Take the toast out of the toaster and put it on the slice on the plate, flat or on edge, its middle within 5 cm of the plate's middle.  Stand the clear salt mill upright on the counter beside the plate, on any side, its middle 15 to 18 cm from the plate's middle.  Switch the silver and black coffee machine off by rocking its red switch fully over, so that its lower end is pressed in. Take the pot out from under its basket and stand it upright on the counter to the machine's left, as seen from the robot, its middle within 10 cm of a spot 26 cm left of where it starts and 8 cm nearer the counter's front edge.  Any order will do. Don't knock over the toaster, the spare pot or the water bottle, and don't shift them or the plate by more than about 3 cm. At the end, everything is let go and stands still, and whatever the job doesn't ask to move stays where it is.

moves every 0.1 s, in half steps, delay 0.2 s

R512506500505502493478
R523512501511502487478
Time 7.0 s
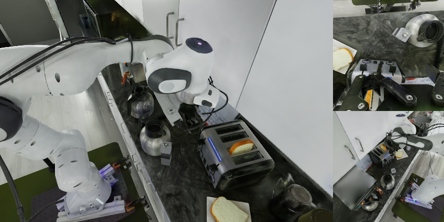C546 R520640363495599511461488591088e406574329

R544522501518504474481
R555528499525506466491
R563532495526506460500
R567534493524506457500
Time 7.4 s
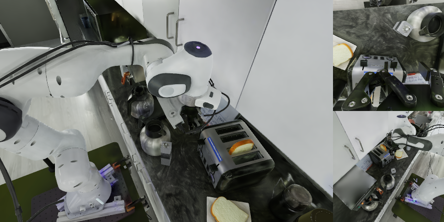C546 R527643364505599516462487592066e405574329

R572534490521508456500
R577536490517510456500
R554526491511508466500
R558528489508508468500
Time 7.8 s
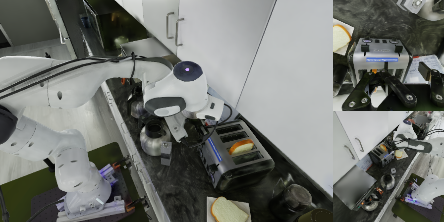C546 R539648363527593526464485592066e404574327

R567528488504510466500
R564526487503508469500
R566530486499508473500
R564528487498508476500
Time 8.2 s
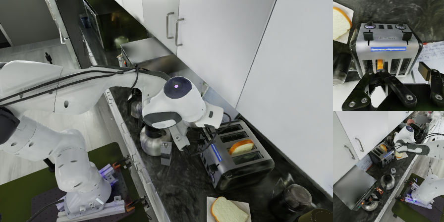C546 R548652361543586526467488594066e405574328

R562524488496508477500
R556522490496508480500
R541516496497504486500
R535512497498504488500
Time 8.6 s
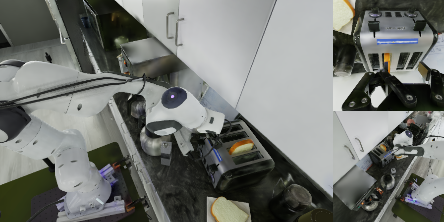C546 R556656359554581522471493595066e410573330

R530506500499504489500
R528504501499504489500
R525506500499504489500
R524506503497504490500
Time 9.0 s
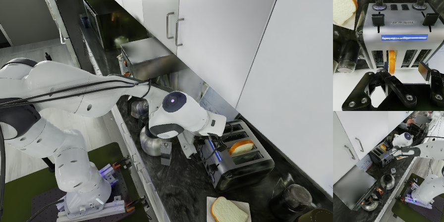C546 R560657358558579519473496596066e414573332

R524508503498504492500
R523508501498504492500
R518504499499504494500
R513502499
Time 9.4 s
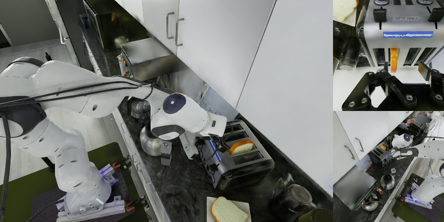C546 R563658358561577518474499596066e416573333

R510498501
R508496502
R508496502
R507496501
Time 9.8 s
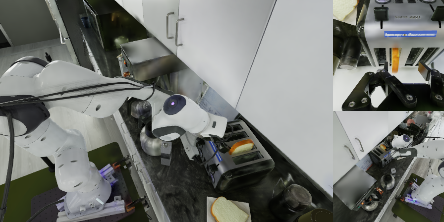C546 R564659358562577517474499597066e417573333

R505498502
R504500500
hold
R503500496
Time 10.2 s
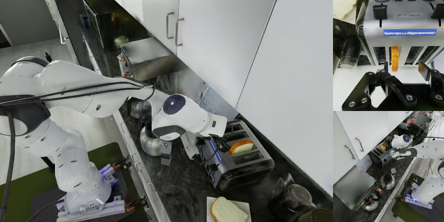C546 R564659358563576517475499597066e418573333

R502500495
hold
hold
hold
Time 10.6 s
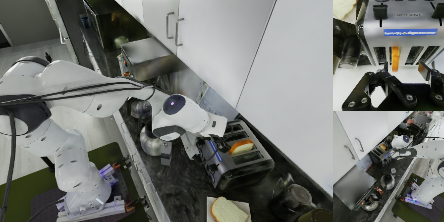C546 R564659358563576517475499597066e418573334

hold
hold
R520512503500500500486
R539528504500500500486
R556540506500500500489
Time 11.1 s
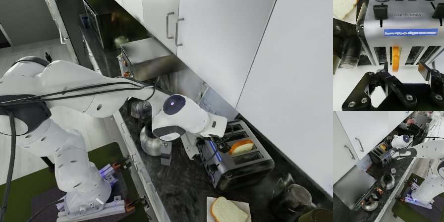C546 R565659358563576517475499597064e419573334

R562546509
R562544509
R555536508
R540522505
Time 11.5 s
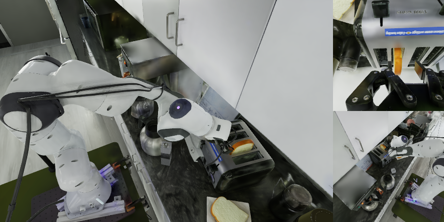C546 R571665358562576517476498597052e426574337

R532516505
R525512504
R523510505
R521510504
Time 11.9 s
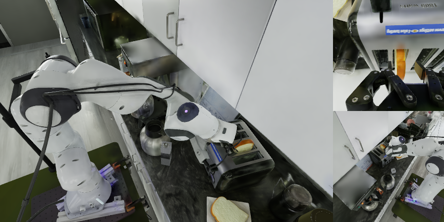C546 R575669359562577516476498597052e433575341

R521510504
R521512504
R519510505
R516506507
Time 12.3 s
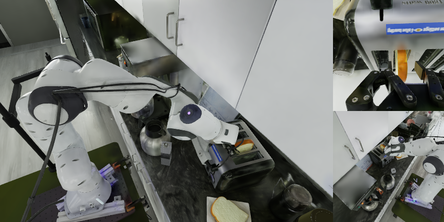C546 R577671359562577516476498597052e436576343

R511502508
R508498507
R507496508
R504494507
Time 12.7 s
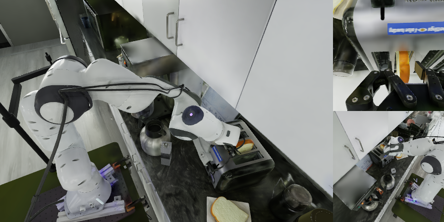C546 R579672359562577516476499597052e437576344

R504494507
R503496505
hold
hold
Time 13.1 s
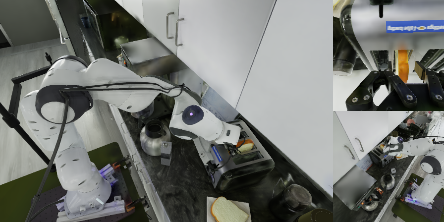C546 R579672360563576517476499597052e438576344

R503500496
hold
hold
hold
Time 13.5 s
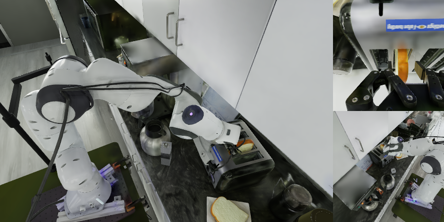C546 R580672360563576517475499597052e438576344

R498500501500500500460
R498500501500500500460
R498500501500500500460
R498500501500500500460
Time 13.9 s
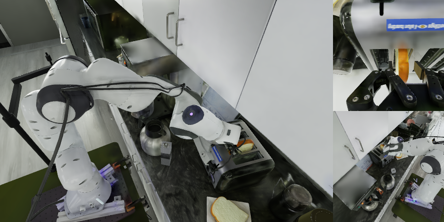C546 R580672360563576517475499597040e438576344

R497500499500500500470
R499500498500500500480
R499500498500500500489
R499500498500500500488
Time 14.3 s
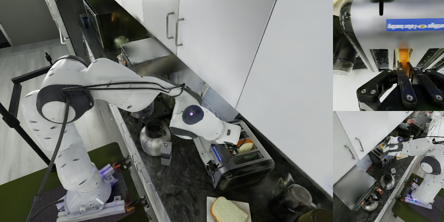C546 R580672360563576517475499597012e438576344

R499500498500500500488
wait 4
R495474498502500492490
R492446498504500482490
R484410500507498476490
R473382506509496475490
R463358500509498479490
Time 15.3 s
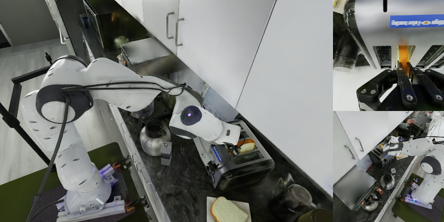C546 R581667358568572516477500597012e435576343

R455344493510498485490
R458386461514506492490
R463436434522510499490
R472480417526514506490
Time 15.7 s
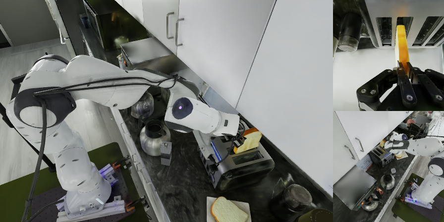C546 R580646356576562518477499597012e427574338

R480504435522510506490
R489508440522508506490
R494506444525508504490
R500500434527510503490
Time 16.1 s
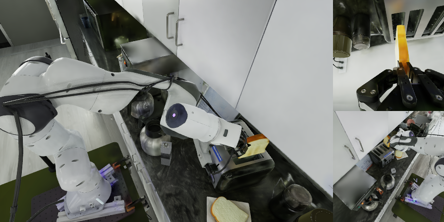C546 R578644342577561517486489598012e422573333

R503492448523506501490
R507492446525506500490
R507496443528508501490
R509500433530512501490
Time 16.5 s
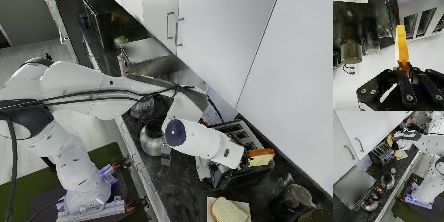C546 R578645330578560518494478597012e423573331

R510498451523508501490
R507510450525510500490
R504524450528514501490
R503530448529514502490
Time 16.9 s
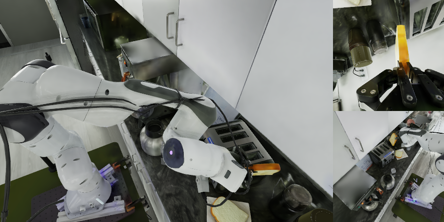C546 R577646320579558519501467594012e423574330

R498544451529518502490
R494554456531520503490
R491554464529518502490
R482566476527518503490
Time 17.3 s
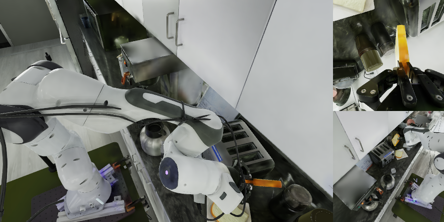C546 R576653310581556518513453587012e425574329

R473574485527518503490
R467584493527518503490
R474566498520512503490
R472566499520512503490
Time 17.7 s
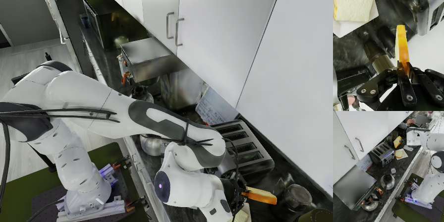C546 R572664306582555515524442578012e429574331

R470568499522512502490
R462578498525516500490
R469566497521512500490
R473562497518510499490
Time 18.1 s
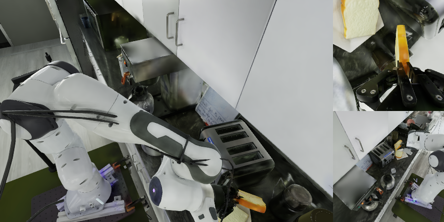C546 R568674305582555513532436570012e431575332

R481556499515508498490
R484552500512506498490
R487548501511506499490
R490538499510504497490
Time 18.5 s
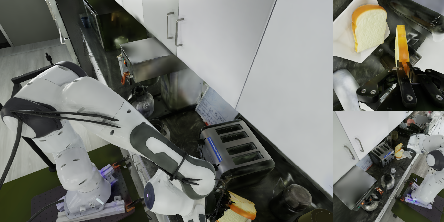C546 R564682305582555512536432564012e434575333

R494530501508502498490
R497524499505500497490
R498522501505498497490
R498520501505498497490
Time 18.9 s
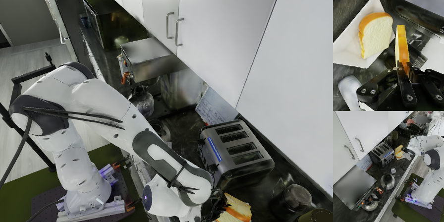C546 R562689305582556511539431561012e437576335

R498520501505498497490
R498520501504498495490
R498518501504498495490
R498512501
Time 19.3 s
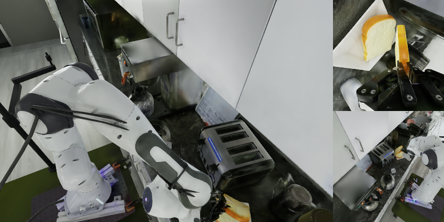C546 R562691305582556511539430560012e439576336

R498506501
hold
hold
R498498501504498495490
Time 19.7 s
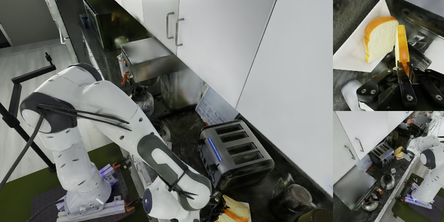C546 R562693305582556511539430560012e441577337

hold
hold
hold
R500498504
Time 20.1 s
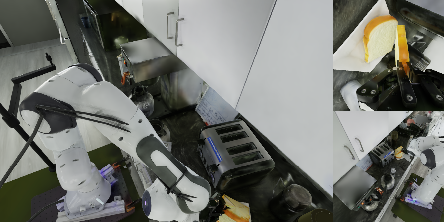C546 R562693304583554513537429560012e441577336

R500498504
R500498504
R500498504
R500510504500500500540
R499522503500500500540
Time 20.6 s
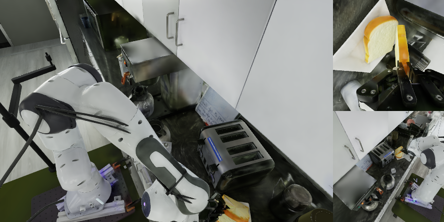C546 R562693304583554513537429559012e441577336

R501532502501500502540
R501544497499500503540
R502548495499502503540
R503552494499502503540
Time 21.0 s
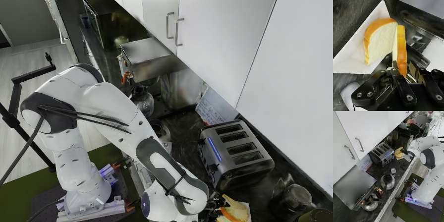C546 R562695305584553514536428559036e442577337

R496552493499502503538
R489552492497500502529
R474540489497500502520
R459526488498500501511
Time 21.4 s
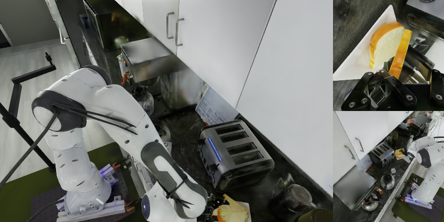C546 R561702305583553513537428559077e446579339

R444490485
R434456484
R426416491497492499500
R419388499494484501500
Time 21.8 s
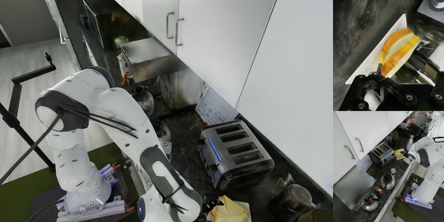C546 R555705303583555513538429560088e443578337

R430400514487470501500
R442422523485462502500
R453454531483456503500
R460476531481456506500
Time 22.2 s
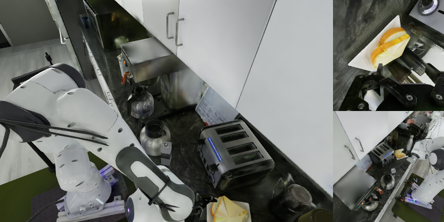C546 R547692304581556520529434569088e427574328

R464488529478456510500
R467492527476456511500
R471490525475456509500
R473488526477456508500
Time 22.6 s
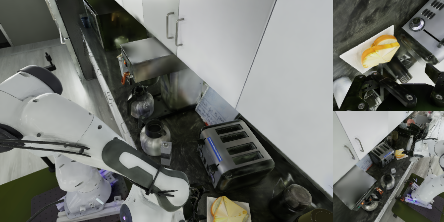C546 R542689309572561533511443581088e417574323

R473486529479456507500
R474486531479454507500
R471486534479454507500
R469486535479454507500
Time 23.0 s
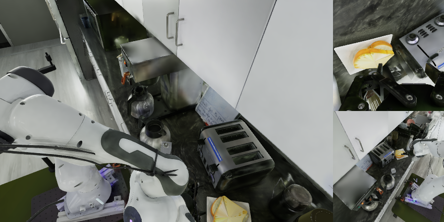C546 R539687314561567541491454589088e413574322

R465486540478454505500
R462486544478454505500
R458484548477456504500
R457484551477456504500
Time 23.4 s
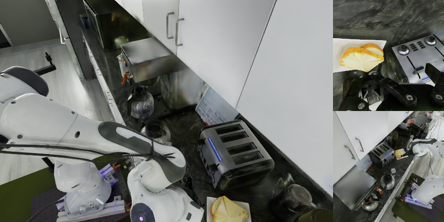C546 R535686320549574547468465588088e409574322

R453482556479454503500
R450480558479454503500
R447480561478454501500
R444478563477454499500
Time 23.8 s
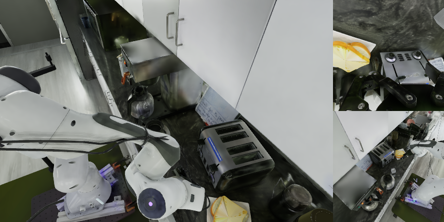C546 R529684329536580549446475580088e404575322

R440478570477454499500
R439478571477454496500
R455482548485470497500
R453482547485470497500
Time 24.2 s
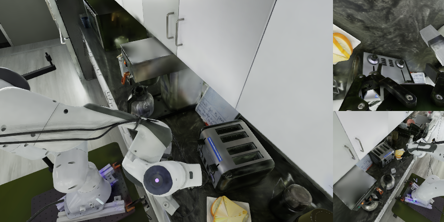C546 R521681340524585547427484566088e397576322

R450482550483466498500
R460486538486472499500
R459484546483468498500
R456484549482466496500
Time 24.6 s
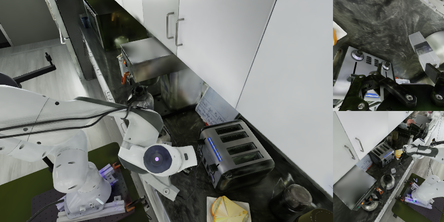C546 R515679347518587545417489555088e392577322

R464486543485470497500
R465486544486472496500
R468486541486472496500
R471488539486474496500
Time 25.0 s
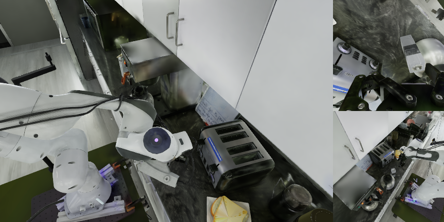C546 R509678355512591541409494541088e387579322

R475488537489476497500
R482490526492484498500
R486490519493486499500
R488492516493488499500
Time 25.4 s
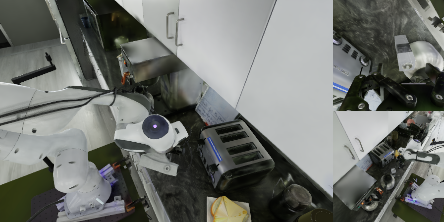C546 R505676360509592537405497530088e385580322

R489492517493488499500
R490492519492490498500
R490490519492490498500
R489490517495490498500
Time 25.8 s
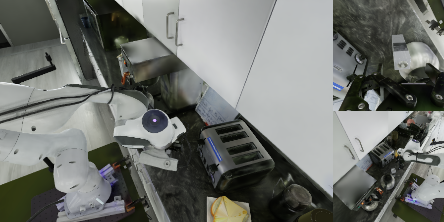C546 R503676362507593536403498525088e384580321

R492492514495492498500
R496494509497494499500
R498494505
R499494503
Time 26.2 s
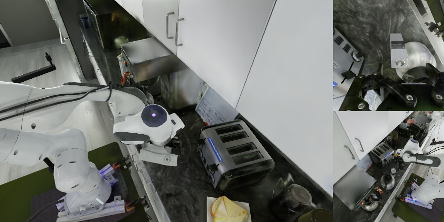C546 R501675364506594534402499521088e383581321

R499494503
R501494502
R501494502
R501496502
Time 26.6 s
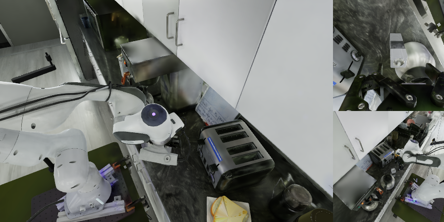C546 R501675364506594534402499519088e383581321

R503496501
hold
hold
hold
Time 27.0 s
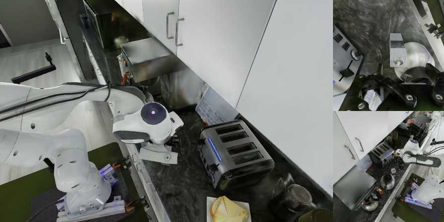C546 R501675365506594534402500519088e383581320

hold
hold
hold
hold
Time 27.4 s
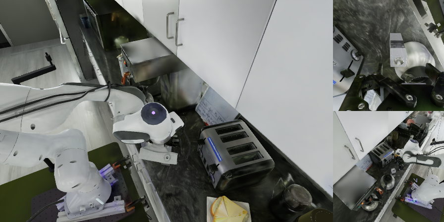C546 R501675365506594534402499520088e383581320

hold
hold
R503522510498502501487
R504542520498502501487
R509560529497504499490
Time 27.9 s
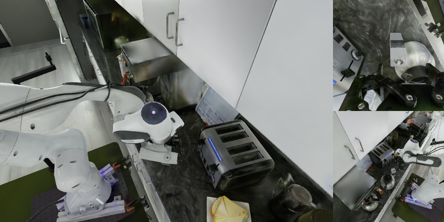C546 R501675365506594534402499520086e384581320

R513568532
R512568530
R510558526
R509542520501506497500
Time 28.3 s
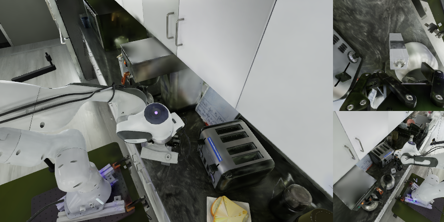C546 R501680368505595532402498520075e387579320

R509534516503504496500
R508530514503504496500
R508530514502504495500
R508532514502504495500
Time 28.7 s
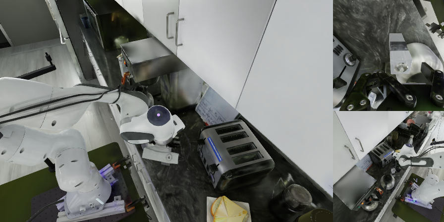C546 R502686370504595531402497521075e393577321

R505532513502504495500
R505532513502504495500
R504528511502504495500
R505522509502502495500
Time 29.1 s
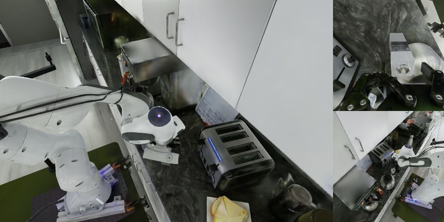C546 R503689371504595531402497521075e395577322

R504518507502502495500
R503514505503502494500
R505512504503502494500
R503512505503502494500
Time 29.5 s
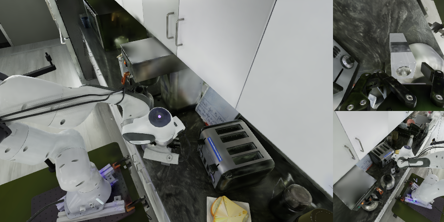C546 R503690372504595531402497521075e396576323

R503512505503502494500
R502512503
R501508502
hold
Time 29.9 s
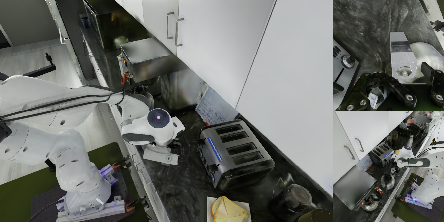C546 R503691372506595532403498522075e396576323

hold
hold
R503498496
R500498496
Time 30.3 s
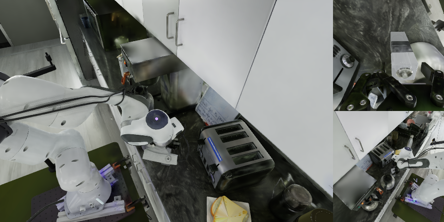C546 R503692373507594532402500522075e396576323

R500498496
R500498496
R501498497
hold
R499498498499500503460
R499498498499500503460
R500498500501500502460
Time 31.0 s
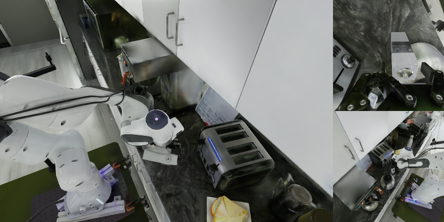C546 R503692372507594532402500522073e396576323

R500498500501500502460
R498498501501500502460
R498498501501500502460
R498498501501500502460
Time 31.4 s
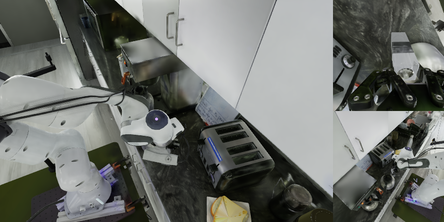C546 R503692372507594532403500522047e396576323

R498498501501500502460
hold
hold
hold
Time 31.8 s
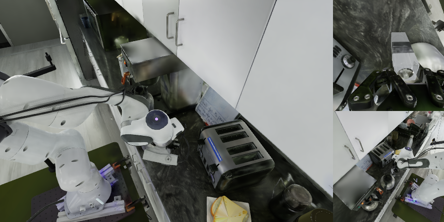C546 R503692372507594532403500522047e396576323

hold
R506476490
R511452478
R529452454500508500490
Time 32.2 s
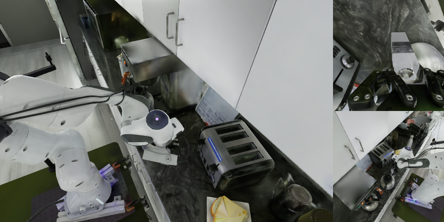C546 R503692372506594532402499522047e396576323

R545462432497514499490
R550478422497520499490
R555498417497526502490
R560512419496528505490
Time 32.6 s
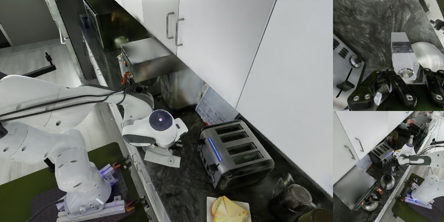C546 R507686367507594533404498526047e395576324

R563522419495532507490
R569526418495534507490
R574526418494536506490
R575524422493536504490
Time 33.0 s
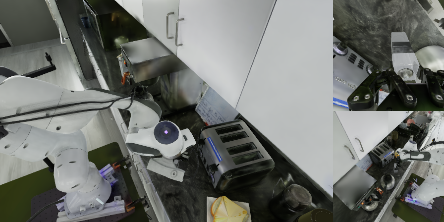C546 R514687354509594533409494541047e400575325

R578518422494538501490
R578512422495542498490
R573508430496538497490
R569498430495540496490
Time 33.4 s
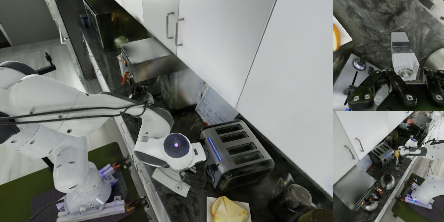C546 R523690342512595530417493555047e408574328

R563492436494538494490
R558488440495536491490
R545490457495528491490
R539496463495524491490
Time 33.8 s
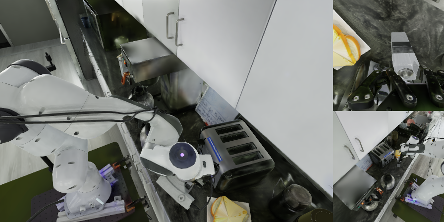C546 R530689332517595526428494569047e413573329

R534500467496522493490
R534504470496520493490
R530504472496518493490
R529504477496516493490
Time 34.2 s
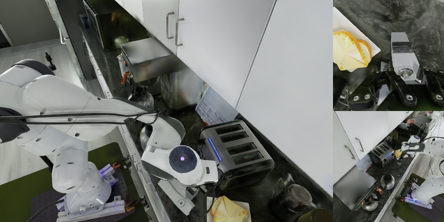C546 R533689327521595524434496575046e415573329

R524508485494512494490
R520512491495510496490
R518516492497508495490
R518518495497508495490
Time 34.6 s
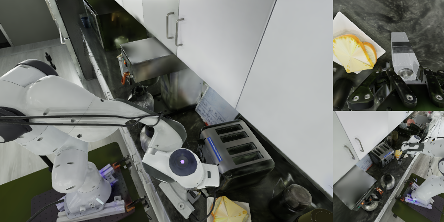C546 R535690325523595523437497578046e416573330

R516514496497506495490
R514508497496504493490
R515502498496502493490
R513502499496502493490
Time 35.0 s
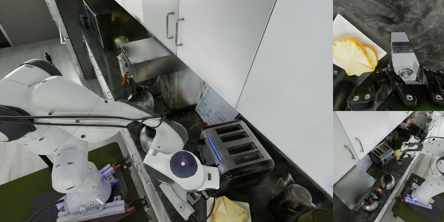C546 R535692324523595522439496579047e418573330

R513502499496502493490
R512502500497502495490
R508502502
R505502504
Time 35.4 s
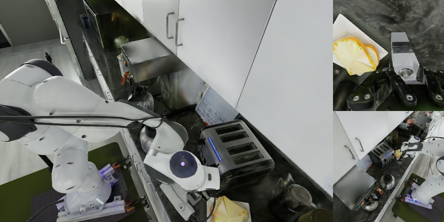C546 R537692324524595521440498580047e419573330

R502502503
hold
hold
R496500500
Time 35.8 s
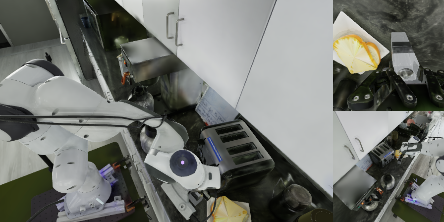C546 R537692324525595521439499580046e419573330

R496500500
R496500500
R496500500
R496500500
R496500500
R496500500
R497500502
R497500502
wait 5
R498500501500500500524
R498500501500500500525
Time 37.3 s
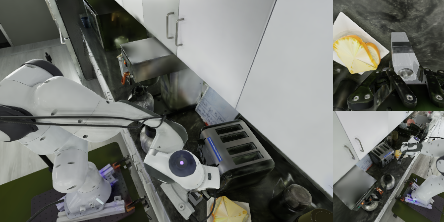C546 R537692324526594521440499580046e419573330

R500500500500500500524
R500500500500498500517
R504498500499498498508
R504498500
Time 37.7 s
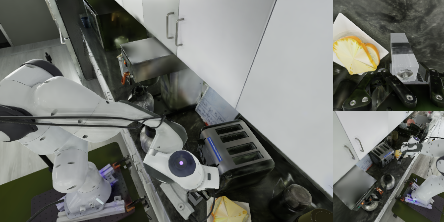C546 R537692324525594521440498580071e419573330

R504498500
R503498498
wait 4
R494472494
R487444489
R479402482
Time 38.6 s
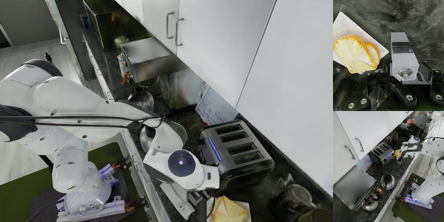C546 R537692324526594521439499580071e417573330

R467370477
R464364476503504505500
R463372479501504506500
R469416485499506507500
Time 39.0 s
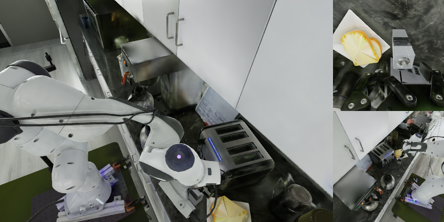C546 R536677322528594521438501578071e409574328

R479458491499504507500
R484488493498504508500
R487502493499504510500
R489504492497504511500
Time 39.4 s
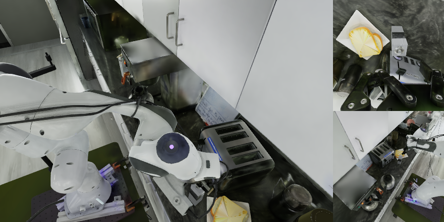C546 R533666321529593522438501579071e400575326

R489504492497504511500
R493502492498504508500
R501500493
R503500494
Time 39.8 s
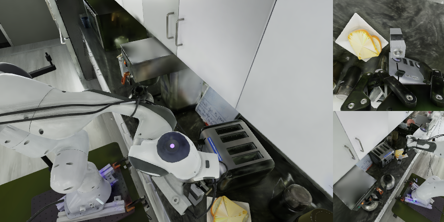C546 R532667321527594521439499579071e400575327

R505500497
R503502498
hold
hold
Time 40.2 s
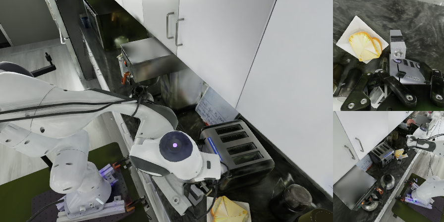C546 R532667320525595521440499580071e401574327

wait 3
R499496510e494502497
R496492530500496500500e488502495
R492484564499492503500e483504489
R485472604500488504500e475508480
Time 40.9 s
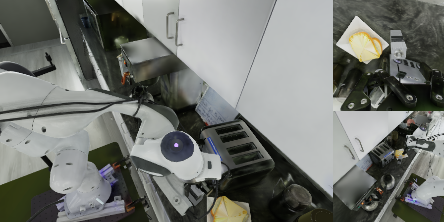C546 R532667320525595520440499580071e401574327

R474462643500486504500e465512467
R457452670498482505500e459516454
R437446688497480506500e455520440
R416442695496480505500e457526426
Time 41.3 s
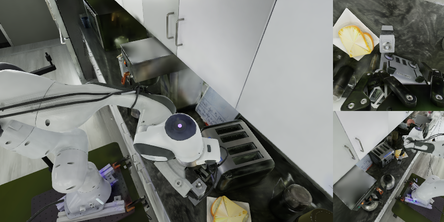C546 R530664337520596520435498576071e399575325

R395440695495480503500e462530411
R378438689492480502500e473536398
R360440676493480499500e489542385
R348442659492482498500e506548375
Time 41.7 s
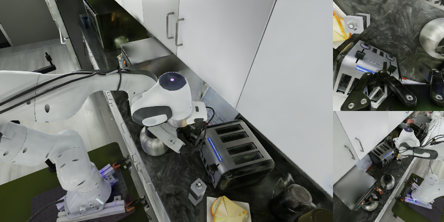C546 R518655366515598516427500569071e396578316

R342442640493484492500e526552369
R339444619496486489500e545558367
R342446599499488487500e565562370
R348450580503490485500e585566377
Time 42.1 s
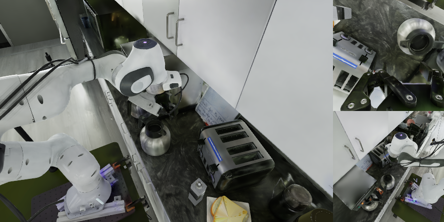C546 R500647387516598511423506563071e397583303

R357456563506492483500e602568386
R369460548511494483500e614570400
R382466538515496485500e623570416
R395472529516496487500e624568431
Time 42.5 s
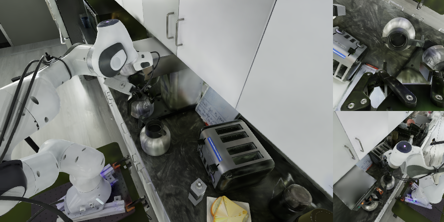C546 R480637399525596509422515561071e407590289

R407478522517496490500e622564448
R420484517518496492500e616560461
R434490514518496495500e602554473
R447498511514496497500e585546480
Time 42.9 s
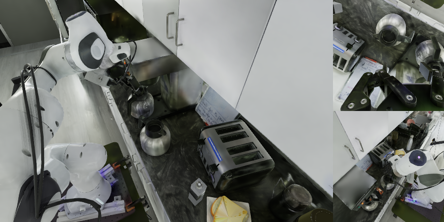C546 R465629404535592516425518563071e424597280

R458506507509496500500e564536487
R469512506505494502500e544524492
R478516505503492501500
R482518505501492502500
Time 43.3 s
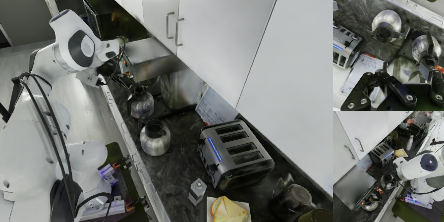C546 R461626405537590521426516566071e433602278

R482520505501492502500
R481520506499492503500
R482518505501494502500
R487512505
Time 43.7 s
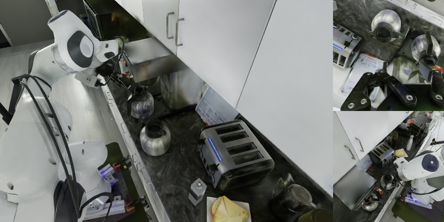C546 R460627405537590521425516565071e434603277

R493506504
hold
R504500503
R505500504
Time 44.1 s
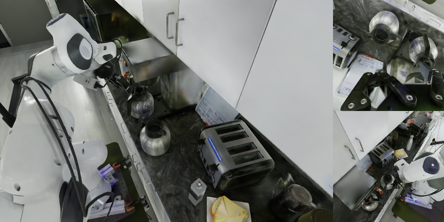C546 R458628405537590522424515563071e436604277

R505500504
R503500505
R500500504
R500498504
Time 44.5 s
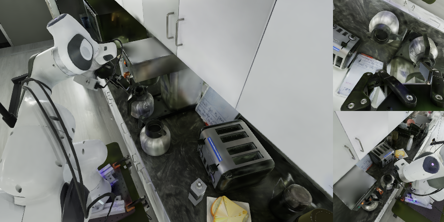C546 R458628405536590522424515564071e436604277

R500498504
R500498504
hold
R479504521503504494478
R460508538507510487478
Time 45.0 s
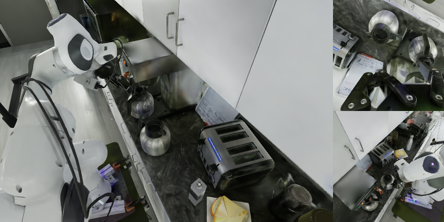C546 R458628405536590523424514564071e436604277

R441512555512516480481
R431512566513520474491
R432512567513522474500
R437512572515522473500
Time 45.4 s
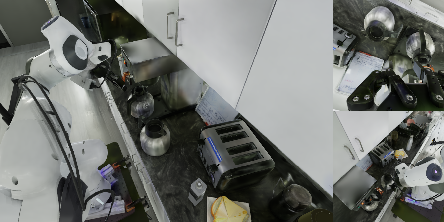C546 R452629412543586527428515568048e434600279

R443512575516522475500
R449512574516520475500
R456510577518520474500
R460508581520522475500
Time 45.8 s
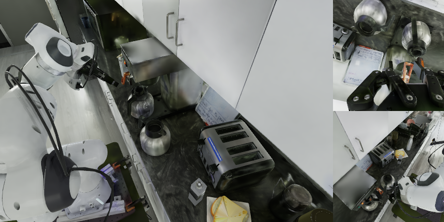C546 R441631423555578530437516576048e429592286

R468506579519522476500
R477502586521520477500
R482498595521520477500
R485496593522518478500
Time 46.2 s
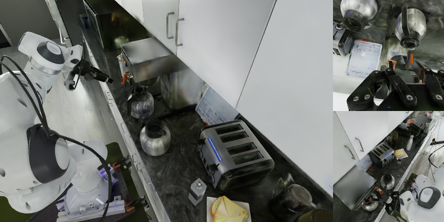C546 R434633434566567534444513582048e423585296

R491496594522518478500
R496496591522516481500
R502496586519514485500
R503496576516512487500
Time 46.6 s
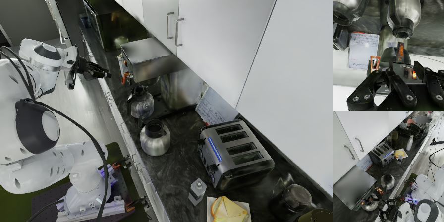C546 R432633446575555537451508587048e416578308

R505494554511508491500
R506494544510508492500
R507492537510506492500
R508490535508506493500
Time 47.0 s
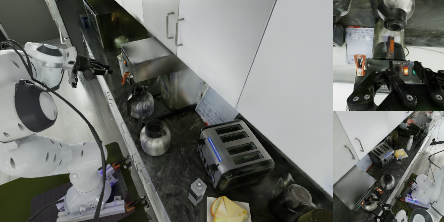C546 R431634454579549538454504589048e412575317

R509492532508506493500
R509494529506506494500
R509494529506504494500
R509494529506504494500
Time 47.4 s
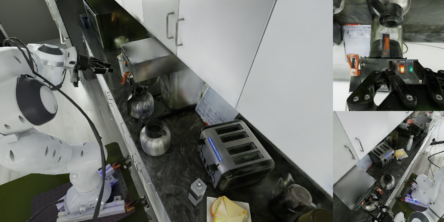C546 R432633458580545539455501590048e411574321

R510494526505504497500
R509494520503504498500
R508494514
R506492510
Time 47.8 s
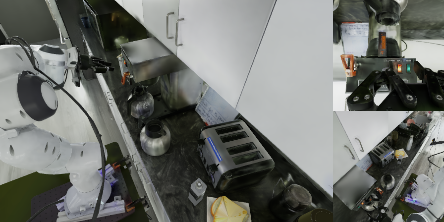C546 R432633461581543540456500590048e410574323

R505492509
R507494508
R506496506
R505498504
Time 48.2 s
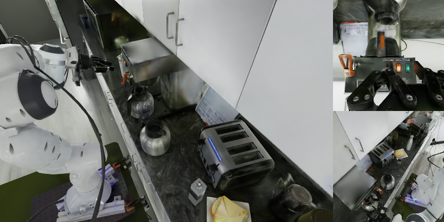C546 R432633462581542540456499590048e410574324

hold
hold
hold
hold
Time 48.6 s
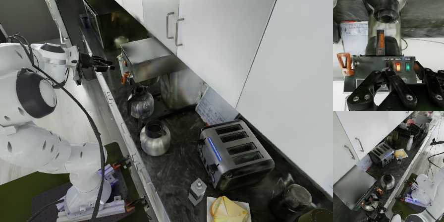C546 R433632462582542539457499590048e409574325

hold
R513502502500500500460
R525504509500500500460
R537506514500500500460
R546506520500498500465
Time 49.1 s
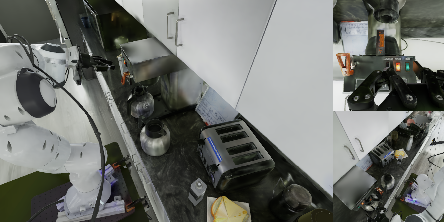C546 R434632463582542539458499591036e409574326

R547506522500498500474
R546506520499496498484
R538504520499496498493
R535502517
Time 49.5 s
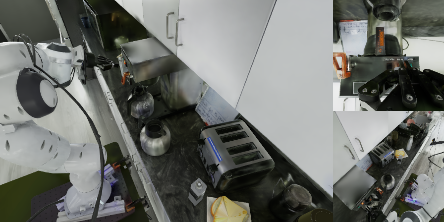C546 R440633465582542539458499591000e409574327

R529502516
R527500515
R521500513
R520502512
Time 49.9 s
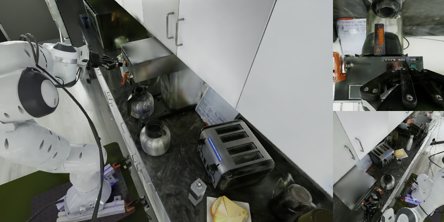C546 R444634467582541539457499590000e410573328

R518504513
R518506513
R518508513
R517506511
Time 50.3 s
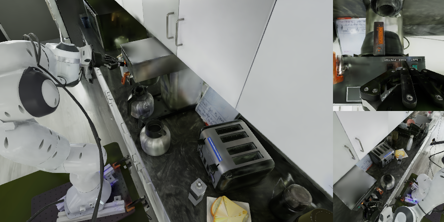C546 R446634468582541539457499590000e410573329

R515504510
R516502507
R516500507
R515500506
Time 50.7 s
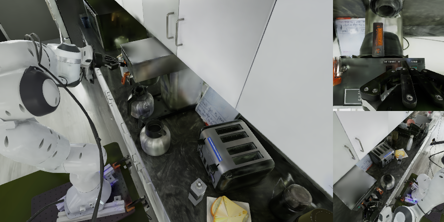C546 R446635468582542540457499590000e410573329

R515500506
R515500506
R515498506
R498496497500500500540
R482494487500500500540
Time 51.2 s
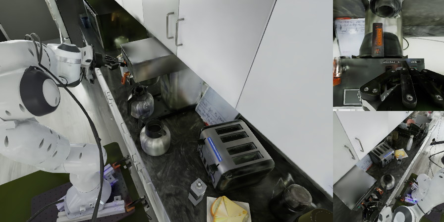C546 R446635469582542540456499590000e410573329

R462492477500500500540
R450490471500502500536
R441490464500502500527
R443492459500504500518
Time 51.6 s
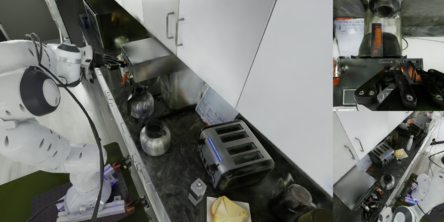C546 R445635469581542541456499590026e410573329

R456494462498504501509
R465496462
R470498462
R470498462
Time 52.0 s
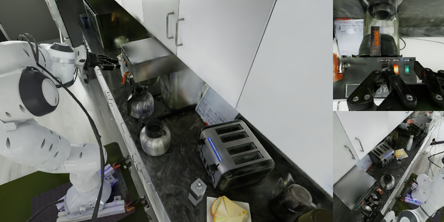C546 R439634468581542542455499589049e409573328

R467498461
R467498461
R467496461
R472498463
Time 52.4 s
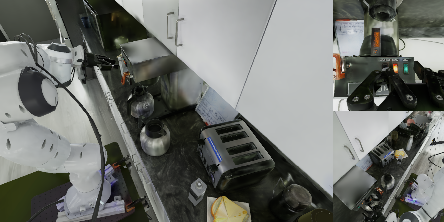C546 R436633467581542541455499589049e409573327

R478498464
R483500466
R486500467
R487502468
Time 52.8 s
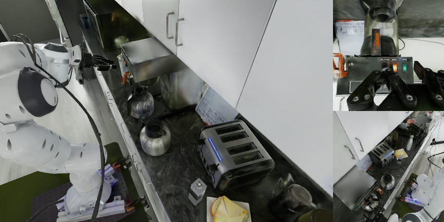C546 R434633466581542542455499589049e409574326

R487502468
R487500473
R493500479
R498502488
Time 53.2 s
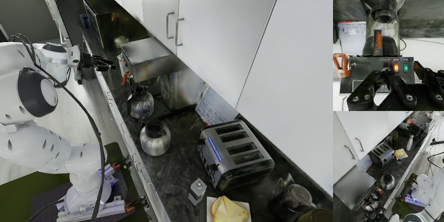C546 R433633464581542540456499590049e409574326

R502502495
hold
hold
hold
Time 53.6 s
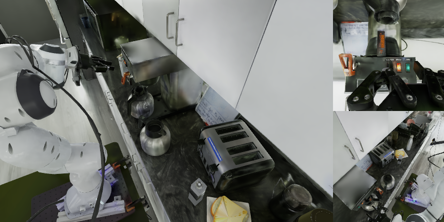C546 R432633461582542540457499590049e410574324

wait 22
R506526494505492502509
R512554489511484503509
R516582491515474506507
R517598490516470507500
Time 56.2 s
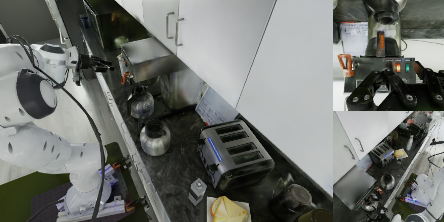C546 R432634462581543541455499590054e410574324

R513598486515468510500
R510598485512466509500
R509598484509462511500
R506582483506466510500
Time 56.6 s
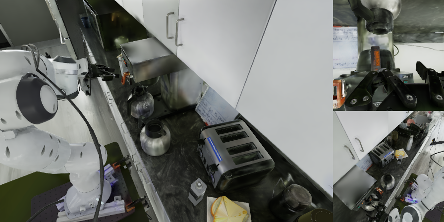C546 R435649465572542555442494581058e411574322

R518576463500466509500
R526568447496464509500
R524554444497468506500
R529546429494470506500
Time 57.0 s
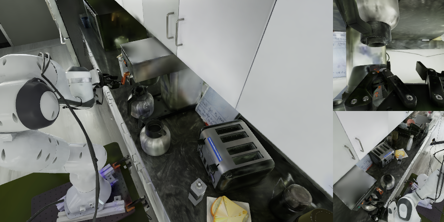C546 R439660464560544567428493569058e413574321

R525536425493472504500
R520532425493472504500
R516526430493476504500
R504520445496482505500
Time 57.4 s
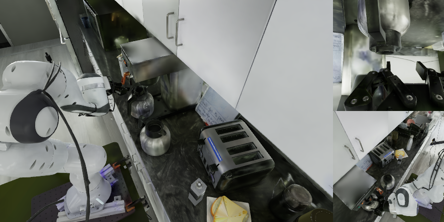C546 R446666457550548572419496559058e414576315

R499516453497486502500
R495514457497486502500
R496516459495488503500
R497514461495488503500e489512467
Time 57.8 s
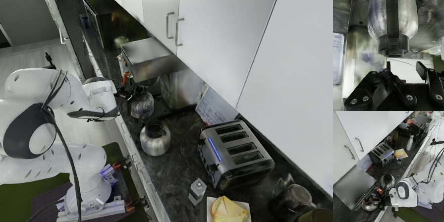C546 R449667452546549574416498554058e415577311

R495512462497488502500e486512471
R494512464497490502500
R494514464497490502500
R492514465497490504500
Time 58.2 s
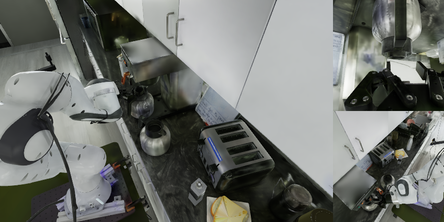C546 R452668449544551574414500551058e415578309

R488514470497492504500
R485512474498494505500
R481510478500496504500
R481510478500496504500
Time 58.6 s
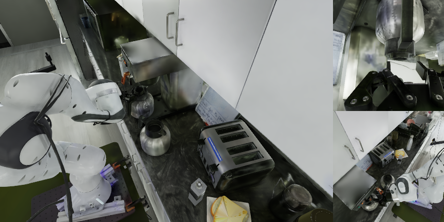C546 R453669447542551575413501549058e414578308

R481510478500496504500
R482510480500496504500
R485506481
R490502487
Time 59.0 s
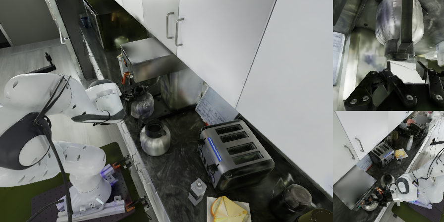C546 R452670446541552575412501548058e414578307

R494500494
hold
hold
hold
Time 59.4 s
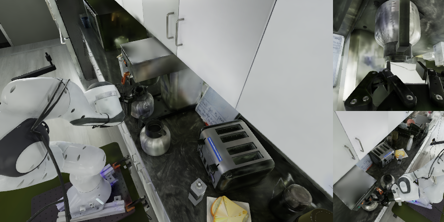C546 R451670444540552575412500547058e413579305

R502502503
R502502503
R502502503
R500502504
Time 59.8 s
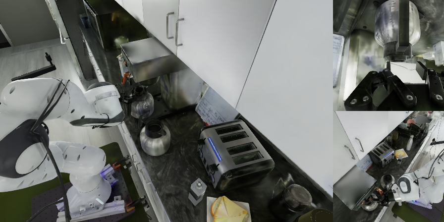C546 R451670444540552576412500547058e413579305

R500502504
R500502504
hold
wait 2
R500498504
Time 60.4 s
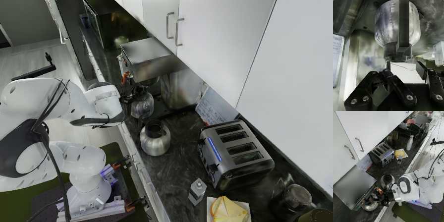C546 R451670444540552575412500547058e413579305

R500498504
hold
hold
hold
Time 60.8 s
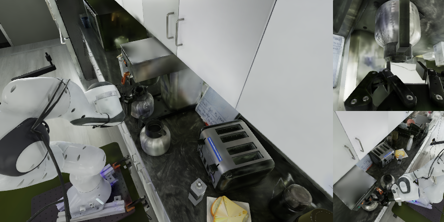C546 R451670445540552575412500547058e413579306

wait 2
R500520509500502500500
R503542517
R507556526500506500500
R513560532500506500500
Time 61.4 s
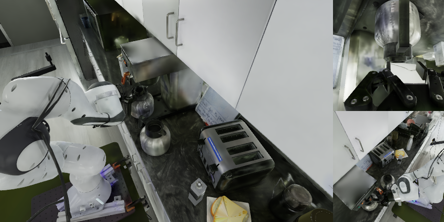C546 R451671445540553575412499547058e414579307

R514554533499506498500
R516546532
R514532524
R514522522
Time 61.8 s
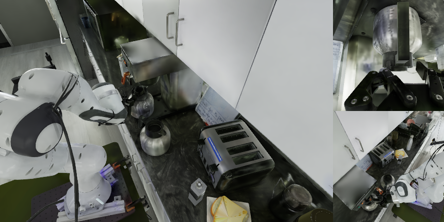C546 R451679448541553574413499549058e419576315

R515516519
R516512516
R516512516
R514512517502504499500
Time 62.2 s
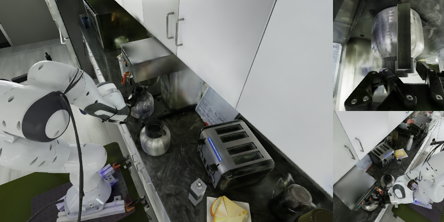C546 R453683451541554574413499549058e421574322

R514512517
R510510515
R509506509
R507504505
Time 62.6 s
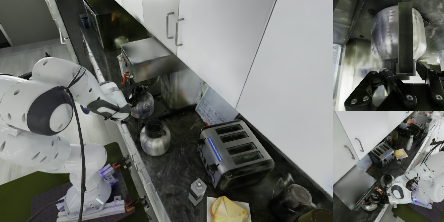C546 R454685453541554573413499550058e421574326

R506500503
R507498501
R507498501
R504498500
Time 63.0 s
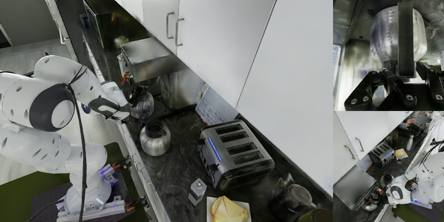C546 R454685454542554573414499550058e421574328

hold
hold
hold
hold
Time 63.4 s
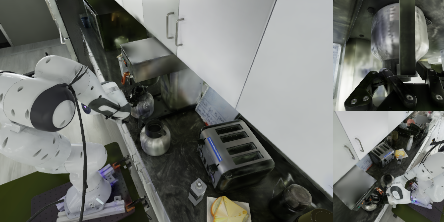C546 R455685454543553573414499551058e422574328

R500502496
R500502496
hold
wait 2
R500498500500500500460
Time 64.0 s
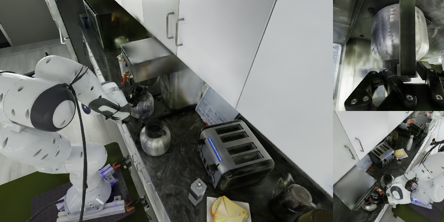C546 R455685454543553573414499551058e422574328

R500498500500500500460
R500498500500500500460
R500498500500500500460
R500498500500500500465
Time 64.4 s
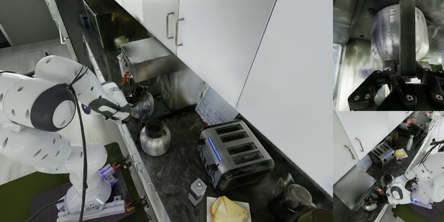C546 R455685454543553573414499551035e422574328

R500498500500500500475
R500498500500500500477
R500498500500500500477
R500498500500500500477
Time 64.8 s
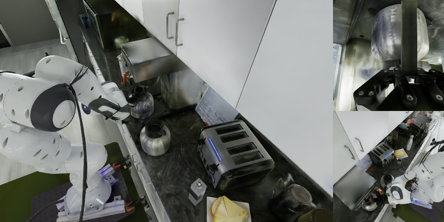C546 R455685454543553573414499551024e422574327

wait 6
R497476495
R494456490
R477432492
R462410498502496499490
R443408518505494497490
R430414534506490494490
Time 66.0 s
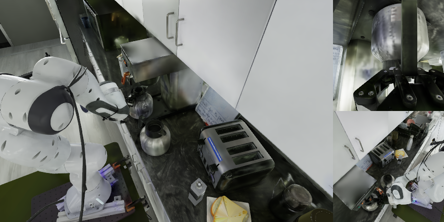C546 R452683453543556571415499552024e421574324

R424422549508490493490
R444436543506492494490
R452444558506492494490
R458448576508494493490
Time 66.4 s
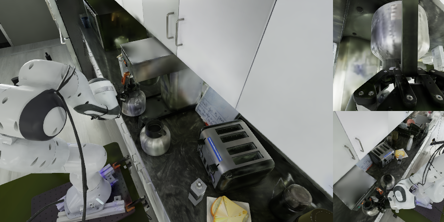C546 R441677455540556573413498549024e418574321

R452448595508494493490
R460454589508494493490
R459464600505494493490
R464470609505494493490
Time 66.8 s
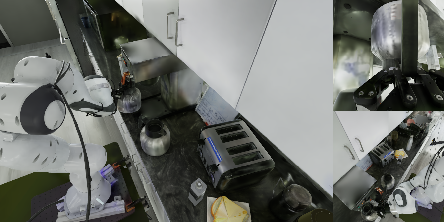C546 R434675461538556574412498547024e417574325

R465474622506496494490
R471472608508496493490
R472478614508498493490
R472482618509498495490
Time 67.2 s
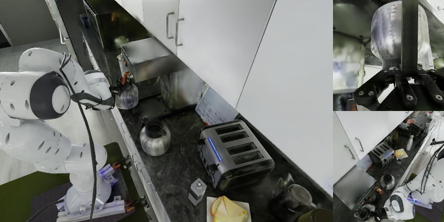C546 R430676471536556574410499544024e416573334

R471482628510498497490
R474480610510498497490
R473482616510498497490
R472484618510498497490
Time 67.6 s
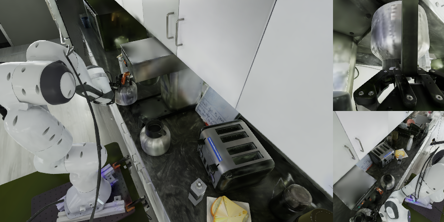C546 R427678482536556575410500543024e415573346

R471484628510498497490
R474480610510500497490
R472492602509500500490
R472498591508500498490
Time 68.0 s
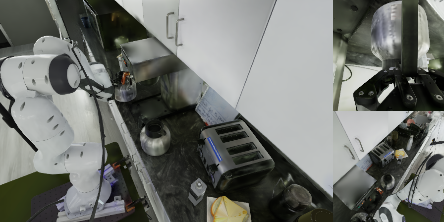C546 R424680491535556575409500542024e414575356

R474500585508498498490
R478492572510500497490
R482492554511500499490
R483490539511500499490
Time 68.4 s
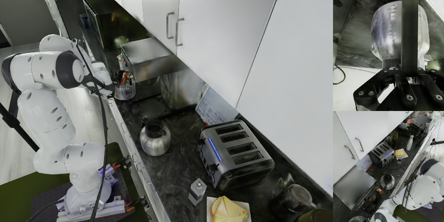C546 R421685500534557575409501541024e413578365

R483494528510500497490
R486496524508500498490
R486500519508498498490
R486504517506498499490
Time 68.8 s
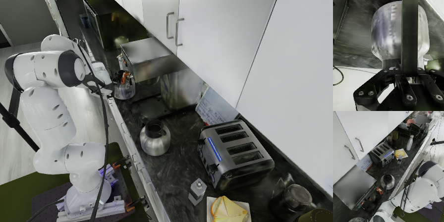C546 R420685502535555576409500542024e412579368

R486508512506498499490
R484512509
R486514508
R486512508
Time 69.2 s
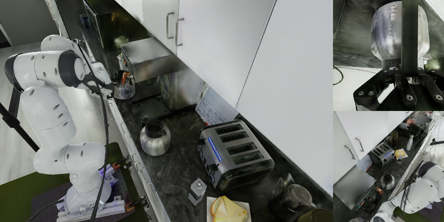C546 R420686502535554577409500542024e412579368

R488512507
R488510507
R488510507
R488510507
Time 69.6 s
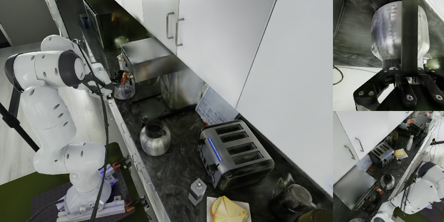C546 R420686502535553577409500542024e412579369

R488510507
R490510506
R491508505
R494504506
R497502504
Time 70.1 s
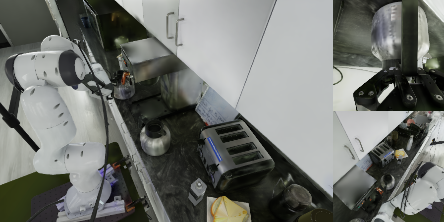C546 R418687503535553577409499542024e412579369

R500500504
R500498504
R500498504
R500498504
R500498504
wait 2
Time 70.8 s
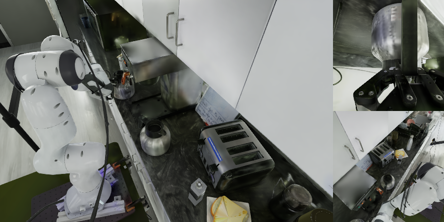C546 R418687503535553578409499541024e411580370

hold
hold
hold
R502498499500500500534
R502498499500500500534
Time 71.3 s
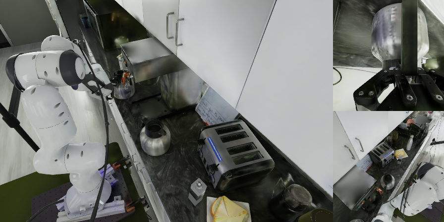C546 R418688503535553578409499541024e411580370

R502498499500500500534
R502502495497500499525
R502508492497500499516
R501508490497500499507
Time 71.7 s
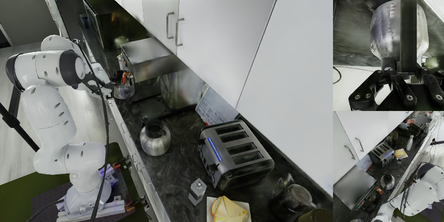C546 R418686504535552578409499541051e411580370

R501508490
R501508490
R502508492
R502504495
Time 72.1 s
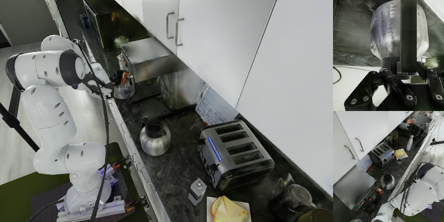C546 R418687504535552578409499541058e411580370

R503502496
hold
hold
R494482481
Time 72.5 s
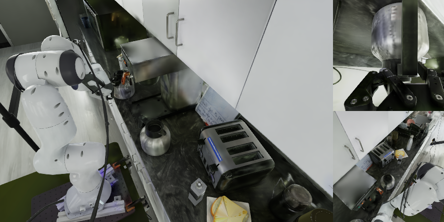C546 R418687503535553578409500541058e411579370

R485466465
R473440439
R463418420
R462412416
R468414417
R482440439
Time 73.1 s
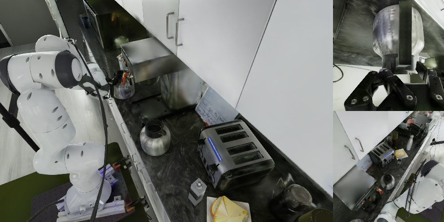C546 R414680496535553577409500541058e412576361

R493464458
R500484475
R501496486
R501498493
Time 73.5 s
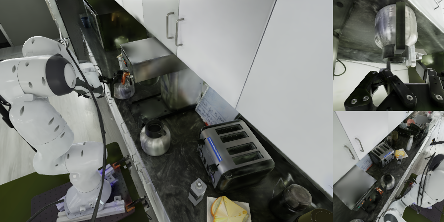C546 R411673490534553578409499541058e413574351

R500498496
R500494496
R499494498
R501494497
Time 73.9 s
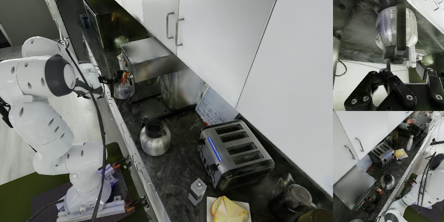C546 R411673489534553577409499541058e413574350

R502496499
hold
hold
hold
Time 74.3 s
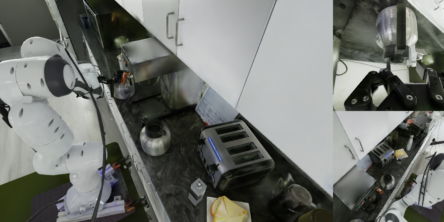C546 R411672489535553577409500541058e413574349

hold
hold
hold
hold
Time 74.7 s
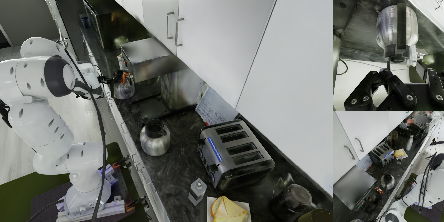C546 R411672489535553577409500541058e413574349

hold
hold
hold
hold
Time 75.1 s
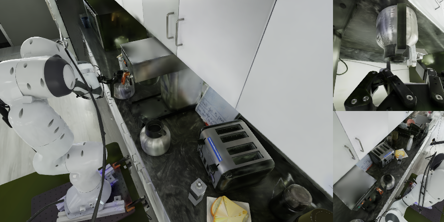C546 R411672489535553577409500541058e413574349

hold
hold
hold
hold
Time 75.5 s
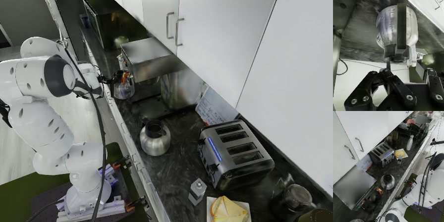C546 R411672489535553577409500541058e413574349

done
